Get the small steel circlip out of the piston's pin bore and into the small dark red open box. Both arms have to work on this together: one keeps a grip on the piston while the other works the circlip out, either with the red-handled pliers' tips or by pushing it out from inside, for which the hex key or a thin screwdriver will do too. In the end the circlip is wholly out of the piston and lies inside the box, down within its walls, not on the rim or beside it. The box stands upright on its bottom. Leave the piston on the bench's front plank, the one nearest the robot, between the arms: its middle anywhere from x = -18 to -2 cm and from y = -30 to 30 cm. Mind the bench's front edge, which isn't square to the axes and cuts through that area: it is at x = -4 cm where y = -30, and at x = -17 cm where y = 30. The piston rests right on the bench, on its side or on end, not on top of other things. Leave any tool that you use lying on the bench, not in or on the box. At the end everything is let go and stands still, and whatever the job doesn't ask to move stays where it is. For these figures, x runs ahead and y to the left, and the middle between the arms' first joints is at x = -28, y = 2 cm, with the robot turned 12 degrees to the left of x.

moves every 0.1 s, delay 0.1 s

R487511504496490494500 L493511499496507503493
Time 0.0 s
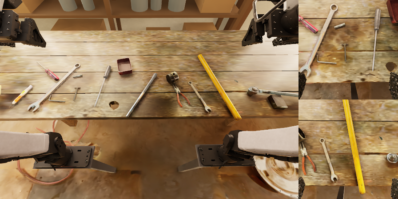C558 R585562340501588548600500499094 L408561338500589546600501499094

R473522509491480488500 L486523499492514506493
R463531513488471483500 L481533498489520508488
R465534515487469480500 L480537499488525509492
R470532515489469479500 L481535500489528508488
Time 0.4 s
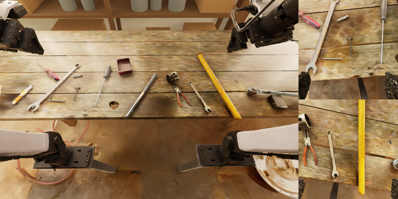C558 R575569342498592539597493521094 L404568337499593538599505489082

R471530515490468478500 L481533502491530507492
R471530515490467478500 L480534502491531505488
R471530515490467477500 L481535502491532503492
R471530514491466477500 L481535502492533501488
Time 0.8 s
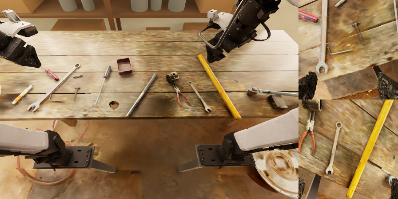C558 R562579346504596527581481555094 L396580336500597525593509465067

R471528515491466478500 L482535501493533499492
R471526515492465478500 L482536500493533498488
R471524517492465478500 L483536500494533496491
R469521518493464479500 L484537500494533495488
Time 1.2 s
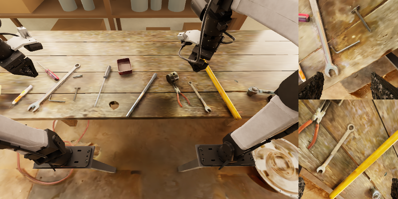C558 R551591350515597517552478583094 L389591336505599514580505440052

R469519518494464479500 L484537499495533493492
R470520517493463479500 L484537498496533492488
R470520516492463478500 L485537497496533490491
R470520516492463478500 L486536496497531489489
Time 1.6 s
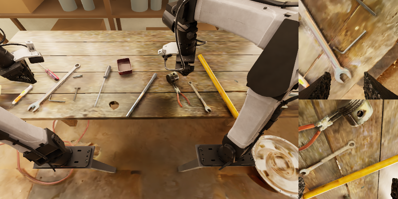C558 R539600355526595516514480597094 L381603336511599505560498420037

R471521515492463477500 L488535497498530488493
R476521513492465478500 L491530498500525489493
R479521513492468478500 L493526500501521490495
R487521512494474481500 L498521501502515492500
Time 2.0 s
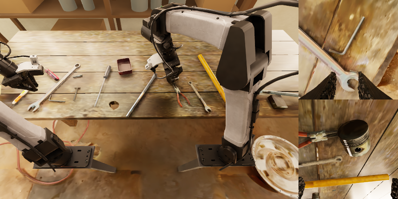C558 R527610359536591520476489596094 L375615335520598496537489408026

R492521511495479484500 L502519501502511493500
R501519508497485488500 L505517500502507494500
R504518508498490491500 L508518497500504494500
R506515505499493492500 L509516495499503493500
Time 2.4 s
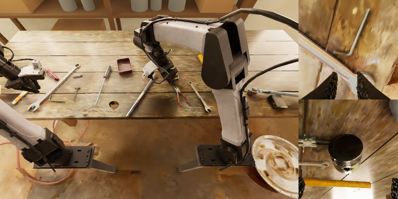C558 R523617362541588523458496590094 L373621336520598497528491404025

R508515502498495493500 L509513495499502493500
R509512499497497493500 L509508495499501494500
R509509498497498493500 L509506494498501493500
R508506498498498493500 L509504494498501493500
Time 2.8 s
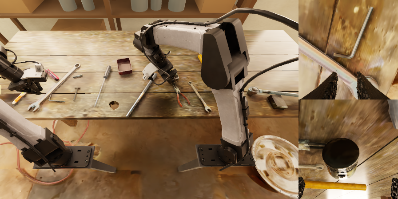C558 R523619364540588525454496589094 L373623336520598497526492404024

R508506497498498493500 L510503494498501493500
R509506497497499493500 L510503494498500493500
R509506497497499493500 L510503494498500493500
R508505497497499494500 L509503493497500494500
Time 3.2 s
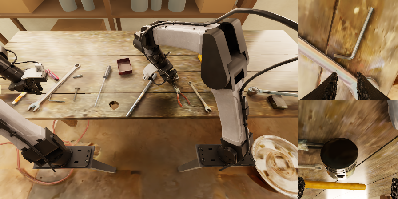C558 R523620364541587526454496589094 L374624337521598498526492404024

R507501496497499495500 L508502493497500495500
R506499496498500497500 L507501493497500496500
R504498496 L506499493497500497500
R502498497 L505499494497500498500
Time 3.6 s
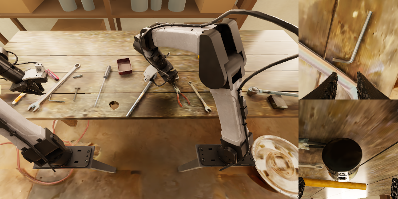C558 R525621364544586525453499588094 L375625336524597497526491404024

R501499498 L503499496
L501500497
hold
hold
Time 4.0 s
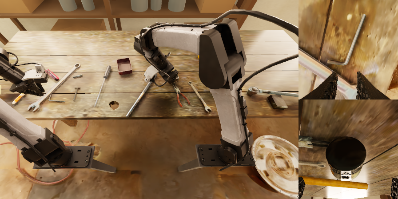C558 R525621363545586524453500588094 L376624335526597495526488404024

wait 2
R502504501 L501506500
R506509501 L502513499
R508514502 L503518500
R507516505 L500520504503499502500
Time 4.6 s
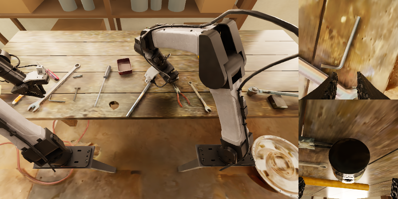C558 R526623362547586522453503588094 L378626333528596492525485404024

R505513511503500503500 L497520509504499504500
R505512514504500504500 L495519512505499505500
R502508513504500504500 L494513514506499505500
R502509511504500503500 L493512513505499505500
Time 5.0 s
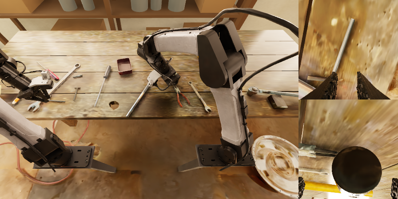C558 R529628362548585521453504588094 L379632331529595491525483405024

R501508511504500503500 L493510513505499504500
R502510510503500503500 L494511512505499504500
R502507510503500503500 L495508511504499504500
R503508510503500502500 L495507512504499504500
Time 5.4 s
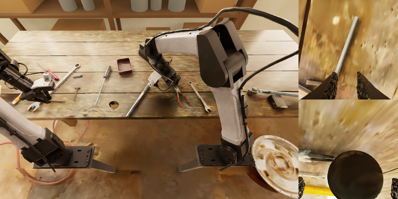C558 R530630363547586522453503588094 L379635331529595491525484405024

R502508509503500502500 L495507512505499504500
R503510509503500502500 L495508512504499504500
R504511509502500502500 L496509511504499504500
R503509509 L496508511504499504500
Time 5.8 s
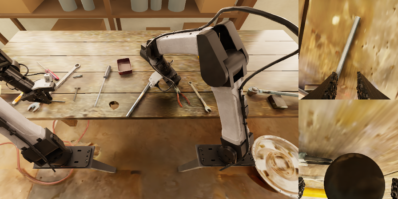C558 R531631363547586522453503588094 L379635331529595492525484404024

R501506508502499502500 L496508511504499504500
R500506507 L495508511504499504500
R500506505 L495508511504499504500
R500504506 L495508511504499504500
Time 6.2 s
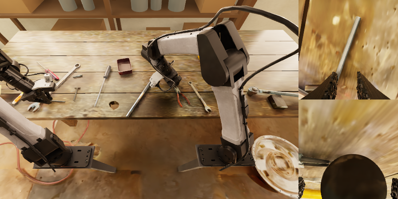C558 R532632364546586522453502588094 L379636331529595492525484404024

R499504506 L495508511504499504500
R499503505 L495508511504499504500
R500502503 L495508511504499504500
R500502501 L495508511504499504500
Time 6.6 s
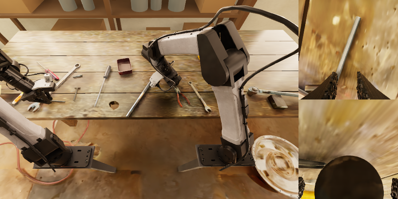C558 R532633365545586524453501588094 L379636331529595492525484404024

L495508511504499504500
L495508511504499504500
L495508511504499504500
L495508511504499504500
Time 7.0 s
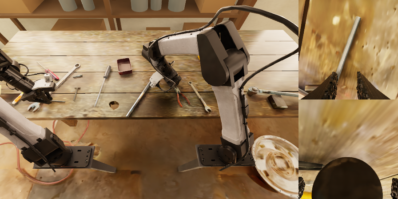C558 R532633366545586524453500588094 L379636331529595492525484404024

R500499500500501500460 L495508511504499504476
R500499500500501500460 L495508511504499504476
R500500500500501500460 L496507508503499503492
R500500500500501500460 L497506508502499503500
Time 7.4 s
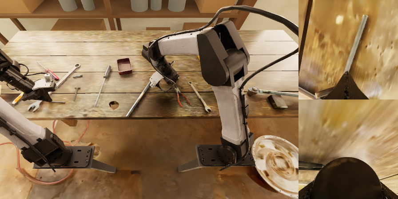C558 R532633366545586524453500588055 L379636332528596493525486404000

R500500500500500500460 L497506508502499503500
R500499500500500500460 L497506508502499503500
R500500500500500500460 L497506508502499503500
L497506508502499503500
L497506508502500503500
L497506508502500503500
L497506508502500503500
L497506508502500503500
L497506508502500503500
L497506508502500503500
L497506508502500503500
L497501506503500503514
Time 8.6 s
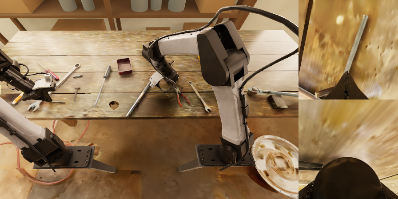C558 R532633366545586524453500588055 L379636332528596493526486404000

L498496505503500503506
L498493505505500504507
L497491506507500505500
L496489505508500505512
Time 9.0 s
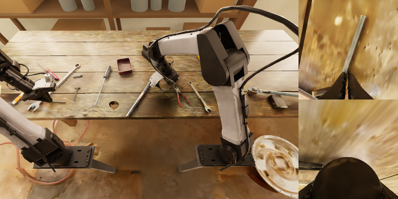C558 R532633366545586524453500588055 L379636331528596493526486404007

L495488507510500506508
L494488510511501506508
L493488512511501506500
L492488513510501505500
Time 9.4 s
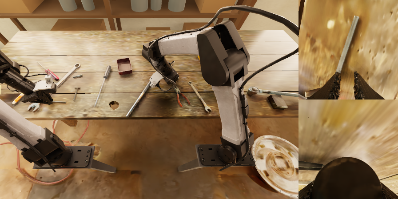C558 R532633366545586524453500588055 L381636330527596495526488404019

L491488514510501505500
L491488513509501505500
L491488513509501505500
L492489511508500504500
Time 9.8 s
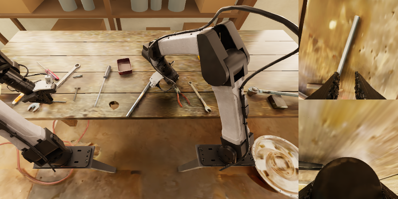C558 R532633366545586524453500588055 L380635331526596498525491404020

L495492507505500503500
L497496504
hold
hold
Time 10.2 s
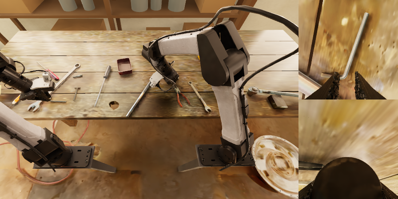C558 R532633366545586524453500588054 L379633333523597503525497403020

hold
L500502501
L501503501
L502505502
L503507502
L504508501
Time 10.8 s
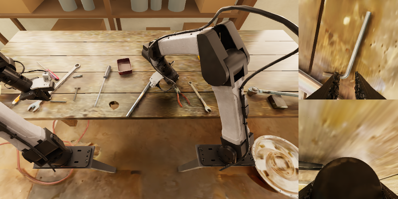C558 R532633366545586524453500588054 L378633333523597504525498403020

L505510500
L505511499
L505511499
L506512499
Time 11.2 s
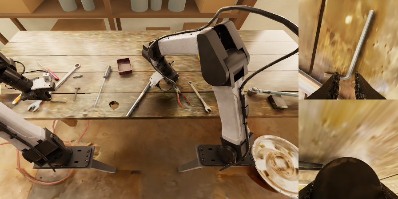C558 R532633366545586524453500588054 L378634334522597505525499403020

L506512499498499498500
L506513498498499498500
L506513498497499498500
L506512498497499498500
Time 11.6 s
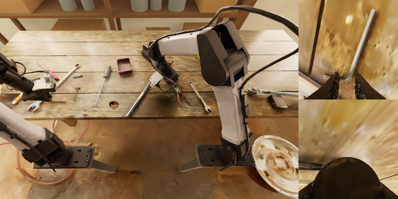C558 R532633366545586524453500588054 L378635334522597506525500403020

L506511498497499498500
L506511498497499498500
L506510497497500497500
L506510497497500497500
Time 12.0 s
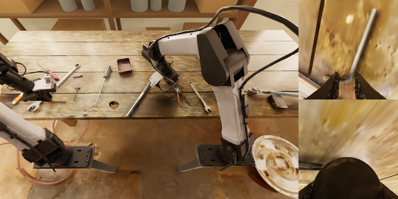C558 R532633366545586524453500588054 L378635334521598506525501403020

L506510497496499497500
L506510497496499498500
L505508498497500498500
L503505498
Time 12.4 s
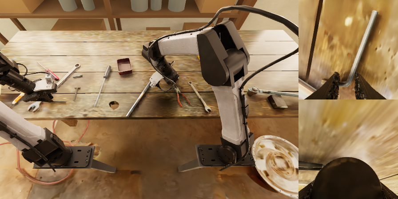C558 R532633366545586524453500588054 L379637334523597505525499403020

L501504498
L500502498
L500502499
L500502498499499500480
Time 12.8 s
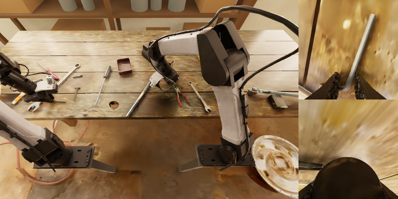C558 R532633366545586524453500588054 L380637334523597504525498403020

L500502499499499500480
L500502497498499500493
L501502496
L501502496
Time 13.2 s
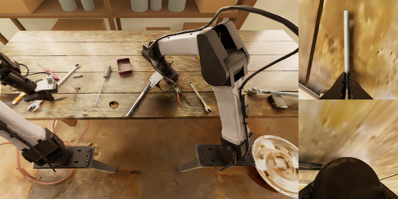C558 R532633366545586524453500588054 L379637334523597505526499403005

L501502496
L501502496
L501501496
L501502496
L501502496
L501502496
L501502496
L501502496
L501502496
R499491500 L501494496
R498483500500501501490 L501487496
R493474502501503506490 L501480496
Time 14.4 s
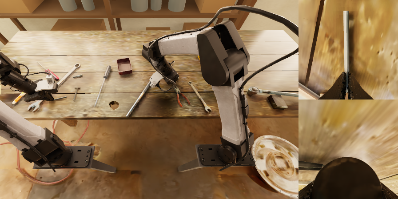C558 R532633366545586524453500588054 L379637334523597505526499403005

R487466504501505510490 L502473497498501500496
R476460507502508519490 L502466502501502503496
R468456508502511526490 L500461509505503507496
R458454509502513533490 L502457519510506513496
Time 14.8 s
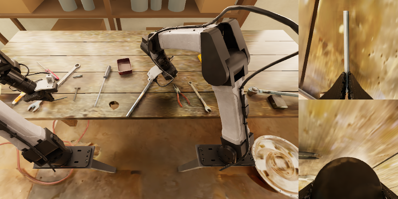C558 R527627369538590524457494590054 L381636333525597502525496403005

R452451509501514538490 L504455527515508517496
R446450510500514542490 L507456536520510521496
R442451510499514544490 L508460541525511524496
R439454510497512545490 L509462546529511526496
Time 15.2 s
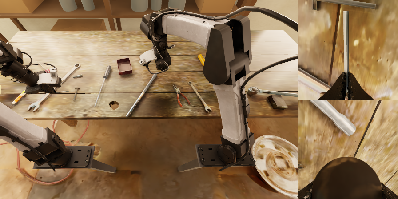C558 R514616374510597524473479594054 L386627339514598511515509401005

R436457510495510546490 L509460552532511527496
R434462512493507547490 L509455558536509526496
R432466513492505549490 L510451560539509525496
R429469516492503550490 L512447561543507523496
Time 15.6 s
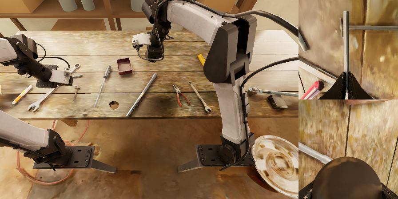C558 R500606377475595521494477597054 L396623349499595531495531405005

R427467518493500552490 L514443561545507522496
R426468518494496553490 L517438560548506519496
R427469517494493553490 L519433560550506517496
R431477513493488552490 L522429556551505514496
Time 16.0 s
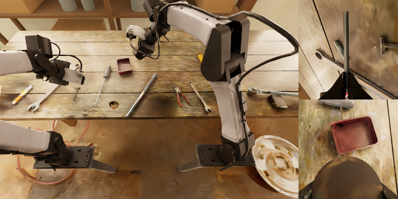C558 R484603382441579515507487599054 L405619359492582557477554419005

R435484509492484551490 L524425554552504512496
R441492505493479549490 L525428548550503509496
R447494501494476547490 L524431544547501506496
R457496497496475542490 L522444538539499504496
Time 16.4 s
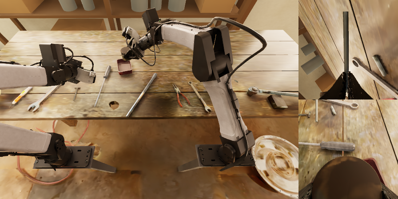C558 R468610386414551501503502600054 L417615368493560580466574442005

R465492494499475537490 L521457533532498502496
R475483494504479531490 L519465527526496501496
R482476494508482526490 L517468524523495500496
R488474493510485520490 L514469522521494499496
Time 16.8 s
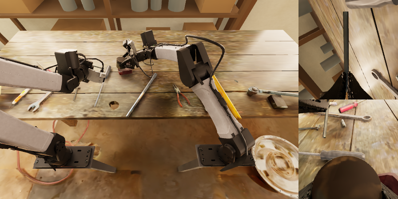C558 R459624386405527486489513599054 L426616374495548588461580454005

R490477493511488516490 L512470521520494498496
R493482493510490513490 L509470519518494497496
R494485493508492511490 L508469519518495497496
R495486493508492510490 L505465518518495497496
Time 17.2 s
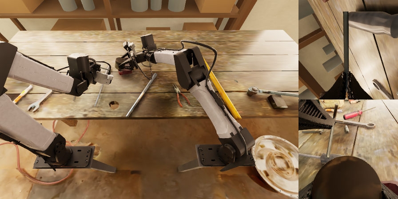C558 R458625387404519482483509598054 L432620375494545589460580456005

R495487493507493508490 L503463518518495497496
R496486493506493507490 L500460518517495497496
R496487493505493507490 L499459517517496497496
R496486493505493507490 L498460517516496496496
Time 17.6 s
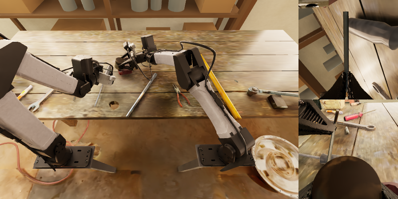C558 R457625387403518481482507598054 L434622376493544589460581457005

R496487493505494507490 L499460517516496496496
R496487493505494506490 L499460516516496497496
R496487493505494506490 L499460516516497497496
R497487493505494505490 L499462516515497497496
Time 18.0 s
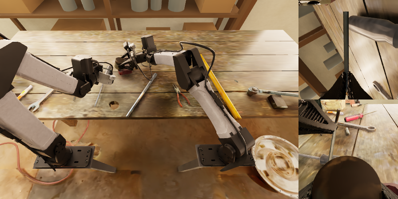C558 R457625386403516480481506598054 L433621376492542590461582458005

R497488495504495505490 L500466514513498497496
R498489498504497504490 L501472511510499497496
R498492499503499502490 L501481506507500498496
R499495500 L500488502504500499496
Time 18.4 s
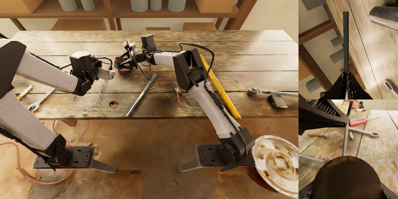C558 R457623385404513477477502597054 L433614380491534593463586465005

R500498501 L500492501
R500498501 L500494500
R500498501 L500496500
R500498501
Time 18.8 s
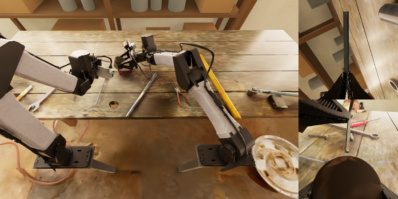C558 R457622385404513476476502597054 L433612380491532594464587467005

R500498501
R500498501
R500498501 L500502499
L500502499
R500498501
R500498501
L500502499
hold
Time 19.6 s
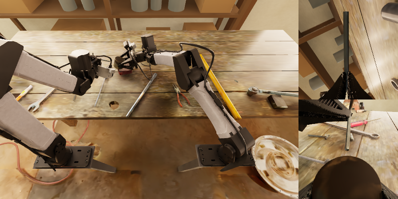C558 R457622385404513476476502597054 L433611380491531595464587468005

R500498501
R500498501
R500498501 L500502500
R500497501
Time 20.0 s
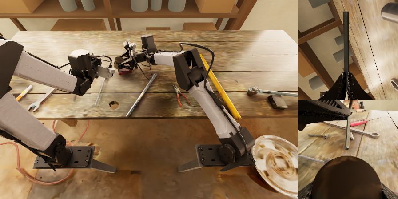C558 R457623385404513477477502597054 L433611380491531595464587468005

R500497500
R500497500 L502504501
R500497500 L504506502500499499496
R500497500 L504507502
R500497500 L506508503
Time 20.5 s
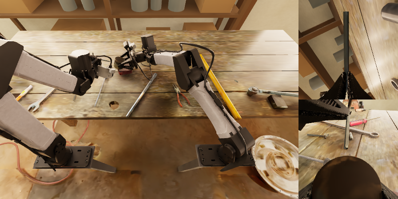C558 R457623386404513477477502597054 L434611380491531595464588468005

R500497500 L506510505501499499496
R500497500 L505511505
R500497500 L504510505
R500497500 L502507504
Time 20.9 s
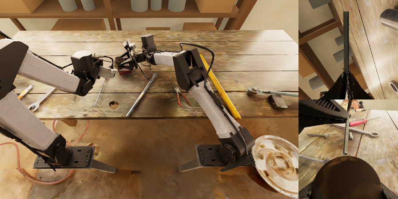C558 R457623386404513477477502597054 L435613381491531595464588468005

R500498500 L502505504
L502506504
L502507503
L502506502
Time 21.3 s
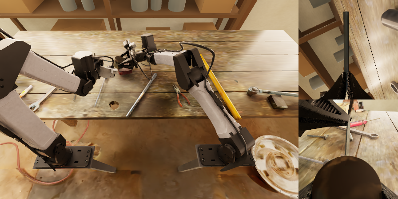C558 R457622386404513477477502597054 L435613381490530595465588468005

L501503501
hold
hold
hold
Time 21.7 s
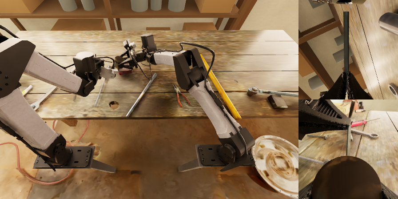C558 R457622386404513477477502597054 L436614381490530595465588468005

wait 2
L500503500500500498496
L500503501500500497496
L501503501500500497496
L502502501500501497496
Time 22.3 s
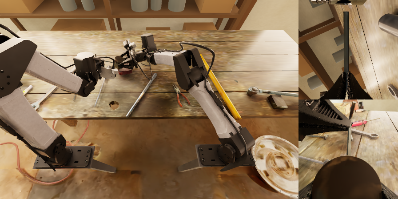C558 R457622386404513477477502597054 L436615382490530595466589468005

L503501501
L504501502
L506502502
L507502502
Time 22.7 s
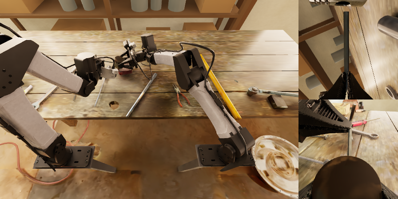C558 R457622386404513477477502597054 L436615382490530595468589468005

L507502501
L506501501
L507502501
L508502501
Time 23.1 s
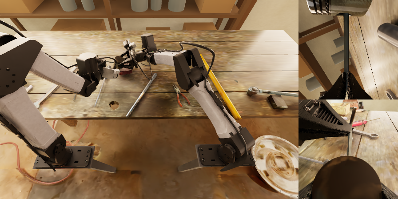C558 R457622386404513477477502597054 L438616382492531595468589468005

L506502501
L505502501
L505502502
L506502502
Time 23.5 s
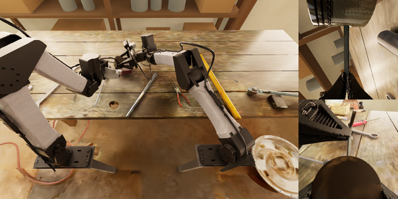C558 R457622386404513477477502597054 L440617383492531595468589469005

L507503501
L506503501
L506503501
L506503501
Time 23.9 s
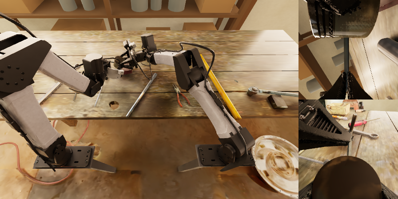C558 R457622386404513477477502597054 L443618383492530595468589469005

L507503501
L506503501
L506503502
L506503502
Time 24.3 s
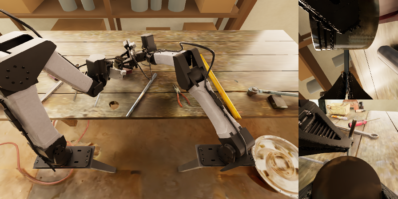C558 R457622386404513477477502597054 L445618384492530595468589469005

L505502502
R497501499 L503503500
R494501498 L500504500
R492501498 L498505499
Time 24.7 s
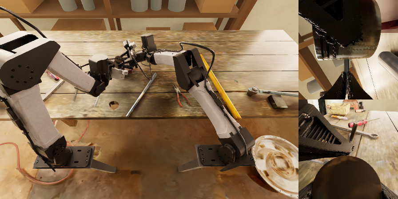C558 R457622386404513477477502597054 L447619385492530595468590469004

R490502498 L498505500
R490502498 L500504500
R491501499 L501504500
R493501500 L503503500
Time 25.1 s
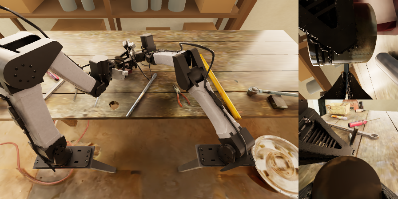C558 R456622385404513477477501597054 L447620385492530595468589469004

R494502500 L504502501
R494503499 L503502500
R494504499 L502503500
R495505499 L502503499
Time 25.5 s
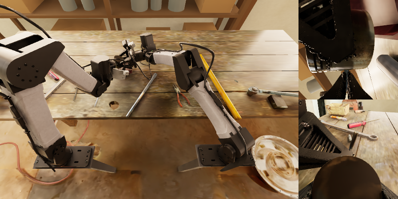C558 R456621386403513478478500597054 L448620385491529595469590470004

R496507498 L502505498
R498510498 L501508497
R500511498 L501508497497501501496
R500509498 L502507497
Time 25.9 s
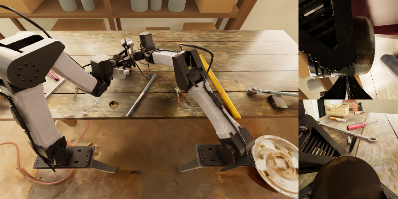C558 R455620386403513478478500597054 L448619385491528595469590470004

R500506498 L501505498
R500503499 L501505498
L500505498
L500505498
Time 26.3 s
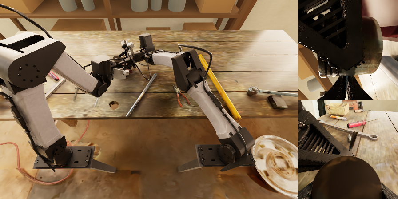C558 R454622385403513478478501597054 L448620385491529595469590470004

L499504498
L499503498
L499503499
L499502499
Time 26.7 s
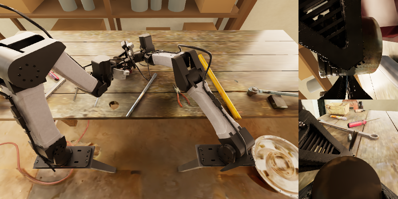C558 R454622385403513478478502597054 L448620385491530595468590469004

L499502499
L499502499
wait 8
L489497497
L478492494
L471486493
R502498501 L464478494
R504498503 L461475494
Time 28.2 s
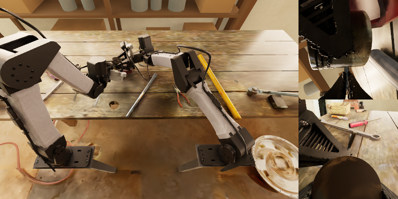C558 R453623384404513477477501597054 L443621383493532594469589467004

R503498502 L463475494
R503498502 L469477494502501502496
R503498502 L472478495502501503496
R503498502 L480481497502502503496
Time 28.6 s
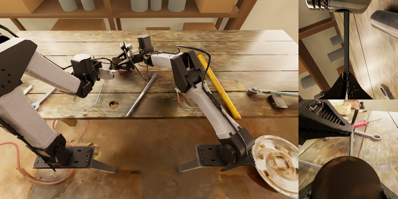C558 R453623384404513476476501597054 L431617381491533594471590466004

R502499502 L487481499503502503496
R502498502 L494481501504503502496
R502499502 L497482501505502502496
L498482502505501502496
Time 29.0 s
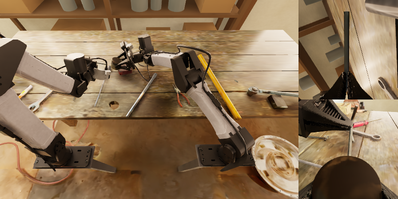C558 R453623384404513476476501597054 L428617380491535593470589464004

L497481502505501502496
L497480503506501502496
L497479503506501502496
L497482503506500501496
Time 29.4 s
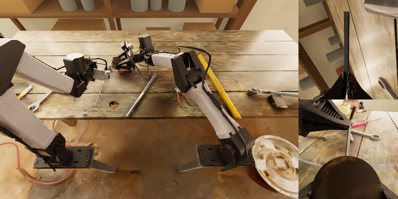C558 R454623385404513477477501597054 L427616379492534594469588465004

L498487502504500501496
L499492502
L500494502
L500495501
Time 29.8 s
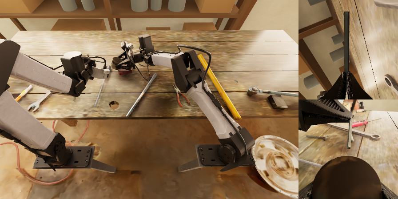C558 R454623385404513477477501597054 L427613380492532594468589467004

R499498499 L500496501
R499498499 L500496501
R499498499 L500497501
R499498500 L500497501
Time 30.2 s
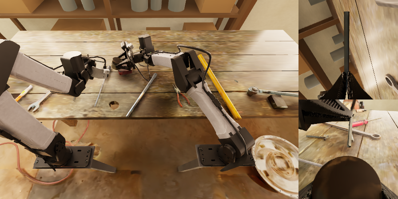C558 R454623384404513477477502597054 L427613380492532595468589468004

R499498500 L500498501
R499497500
R499498500
R499498500
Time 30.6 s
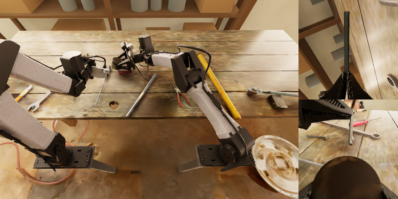C558 R454623384404513477477502597054 L427612380492530595468589469004

R499498500
R499498500
R499498500
R499498500
R500498500
R500498500
R500489500 L491494496498499500496
R500479499 L481488491495499500496
R503471496 L474490483488497500496
R506464494501501500490 L473502476481497500496
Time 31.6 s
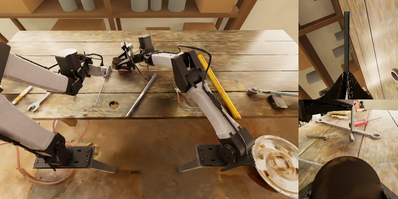C558 R454622384404513476477503597054 L423607379490528595470590470004

R513464485501504498490 L476523468470497498496
R519468478501506497490 L476536464463497497496
R527475470502509495490 L475539460460496494496
R530478468506511495490 L476540456459495492496
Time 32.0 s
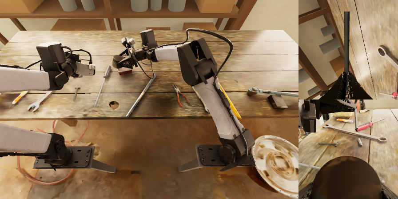C558 R459613377404517477479510597054 L412605372484545588472584452004

R534484465508513494490 L477541452458494488496
R536487465509513494490 L479541449458494486496
R537493465510514493490 L480538447459493483496
R537499465510514493490 L482538445460492480496
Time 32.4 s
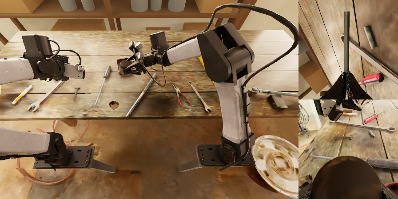C558 R471609361404526486489513598054 L401611363482571569483566427004

R537507466509513492490 L485540444460492477496
R537513467509513491490 L487542442460492475496
R536518468508513490490 L491539441462493473496
R536522468508512490490 L493535442464493471496
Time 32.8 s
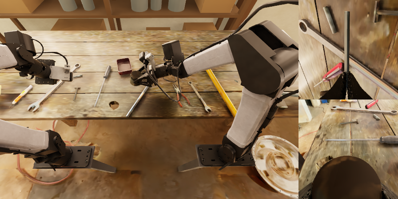C558 R485611345407536497502513599054 L390618352488589544502545411004

R533525469508511490490 L496531444467493470496
R530528470509510491490 L499529446469494470496
R525529476509508492490 L506528450473496472496
R521528483509507493490 L511527455476497474496
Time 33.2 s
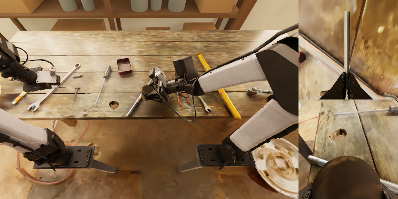C558 R497620331412547506512511599054 L380625342503597523521522405004

R512524494509506496490 L518526464481499478496
R506521500509504498490 L520525471484500481496
R501516505509503500490 L521522477487501484496
R499517507507502500490 L521520479489501486496
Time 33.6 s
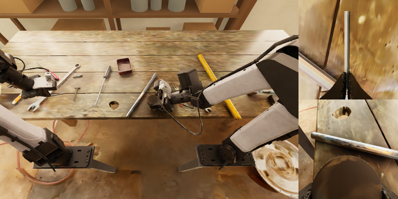C558 R502628325415551511517508598054 L378632336513598513526510404004

R499517505505502500490 L520516481490501488496
R499514504504501500490 L520514482491501489496
R499509503504501500490 L520513482491501489496
R499507503504501500490 L521513481490501489496
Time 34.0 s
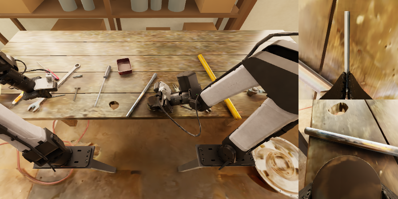C558 R502631326415551513518506598054 L378634336514598513526509404004

R499507502503501499490 L521513480490501489496
R500508501 L521513480490501489496
R500509500 L521513480490501489496
R501508500 L520511481490501490496
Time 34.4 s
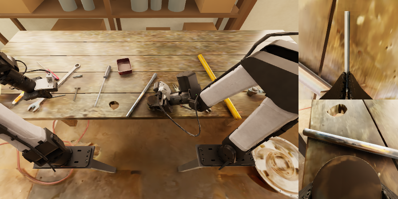C558 R502631327415550514518504598054 L378635336516598512526507404004

R501505501 L517505483492501491496
R500502502 L517505483492501492496
L516505483492501492496
L515505483492501493496
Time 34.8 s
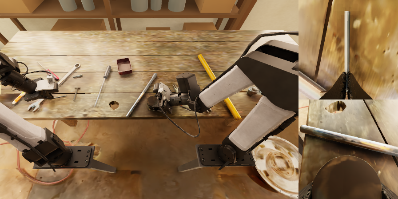C558 R502632327415551515519503598054 L379636335519598511526506404004

L511502487494501495496
L509500489495500497496
L507500490495500497496
L506500490495500498496
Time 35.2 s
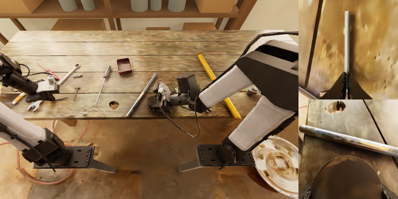C558 R502632327415551515519502598054 L381637334522597508525502403004

L505500491495500498496
L505500492496500498496
L504500492496500499496
L503501493496500499496
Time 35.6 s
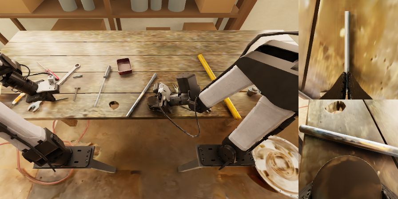C558 R502632327415551515519502598054 L382637333523597507525501403004

L502501494497500500496
L500500495
L500501496
L499501496
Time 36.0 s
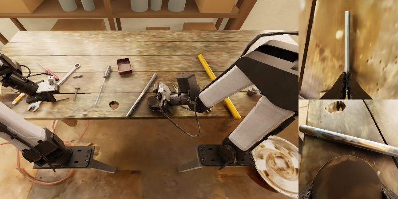C558 R502632327415551515519502598054 L383637332524597506525499403004

L499501497
L498501497
L498501498
L498501498
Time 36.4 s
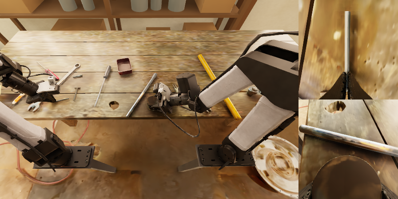C558 R502632327415551515519502598054 L383637332525597505525499403004

R500501499499500500527 L498501498499500501517
R500501499499500500527 L498501498499500501517
R500501499499500500523 L498500499499500502513
L495500504502500503500
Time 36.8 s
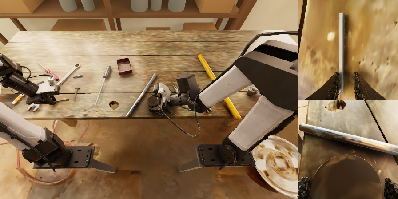C558 R502633327415551515519503598080 L384637330526597503525496403019

L495500504502500503500
L495500504502500503500
R507493498 L495493504502500503500
R515487497 L495487504502500503500
R521481496 L495480503502500503500
R523476496 L495473503502500503500
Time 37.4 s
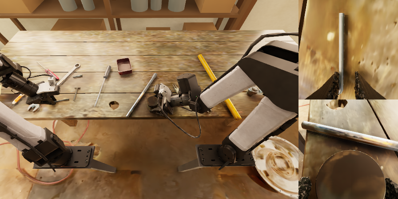C558 R504632326416552515519503598080 L384637330527596502525495403020

R523476494 L491465508504499504500
R522479490499497500500 L486457514507500506500
R522479488498496500500 L483450518509500508500
R521479488498496500500 L483446518510500508500
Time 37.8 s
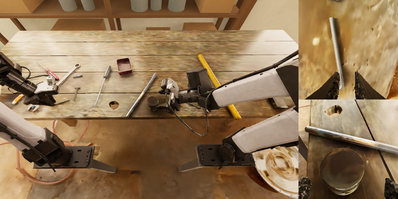C558 R510624327416551518521500598080 L386633327531595496525488404020

R519479489497496501500 L485446515509500508500
R516478490498496501500 L486449513509500507500
R510480493499496502500 L488457512509500507500
R506480496500497502500 L488463511509500507500
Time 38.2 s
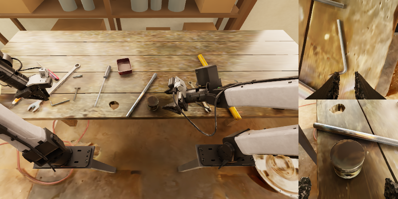C558 R517620324417553516521502598080 L385623328530595496525489404020

R502484498500497503500 L488470512509500507500
R500485500501498503500 L487473514510500508500
R499485502502498503500 L486475515511500508500
R499484504503498504500 L485476515511500509500
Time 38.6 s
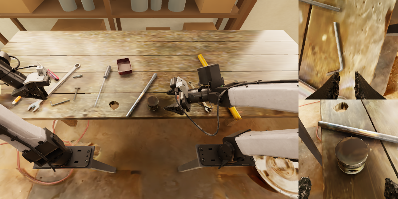C558 R518620322417554514520505598080 L385621327531595495525486404020

R498484504503498504500 L485476516511500509500
R498483505503498504500 L485477516511500509500
R498485504503498503500 L487480514510500508500
R499491502502499502500 L491488509507500505500
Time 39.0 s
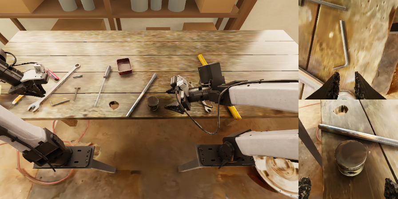C558 R518617323416552514519503598080 L384617329527596499525492404020

R500497499 L494496505504500503500
L496501504
L497501504
L497501504
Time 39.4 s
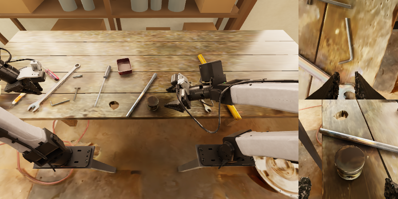C558 R517615323415551514518502598080 L382615330525597503525496403020

L497501504
L497501504
L498501503
hold
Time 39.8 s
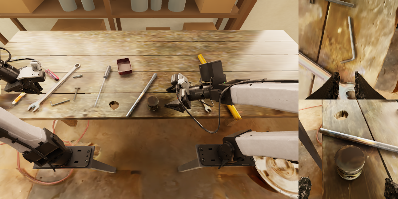C558 R517615323415551514518503598080 L382615331524597504525498403020

hold
hold
hold
hold
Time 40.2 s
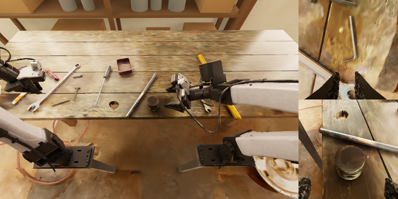C558 R517615323415551514518502598080 L382615331524597504525498403020

hold
hold
hold
hold
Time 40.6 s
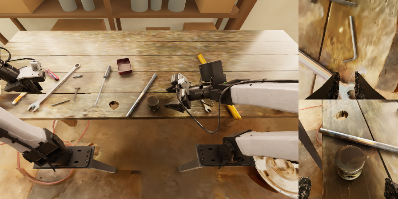C558 R517615323415551514518502598080 L382615331524597504525498403020

hold
hold
hold
hold
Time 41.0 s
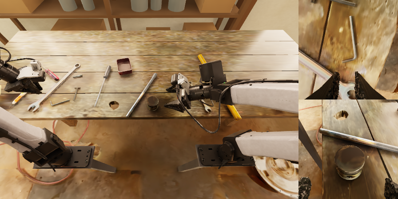C558 R517615323415551514518502598080 L382615331524597504525498403020

hold
hold
hold
hold
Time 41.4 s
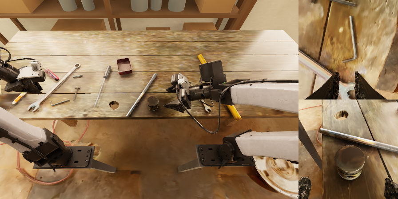C558 R517615323415551514518502598080 L382615331524597504525498403020

done
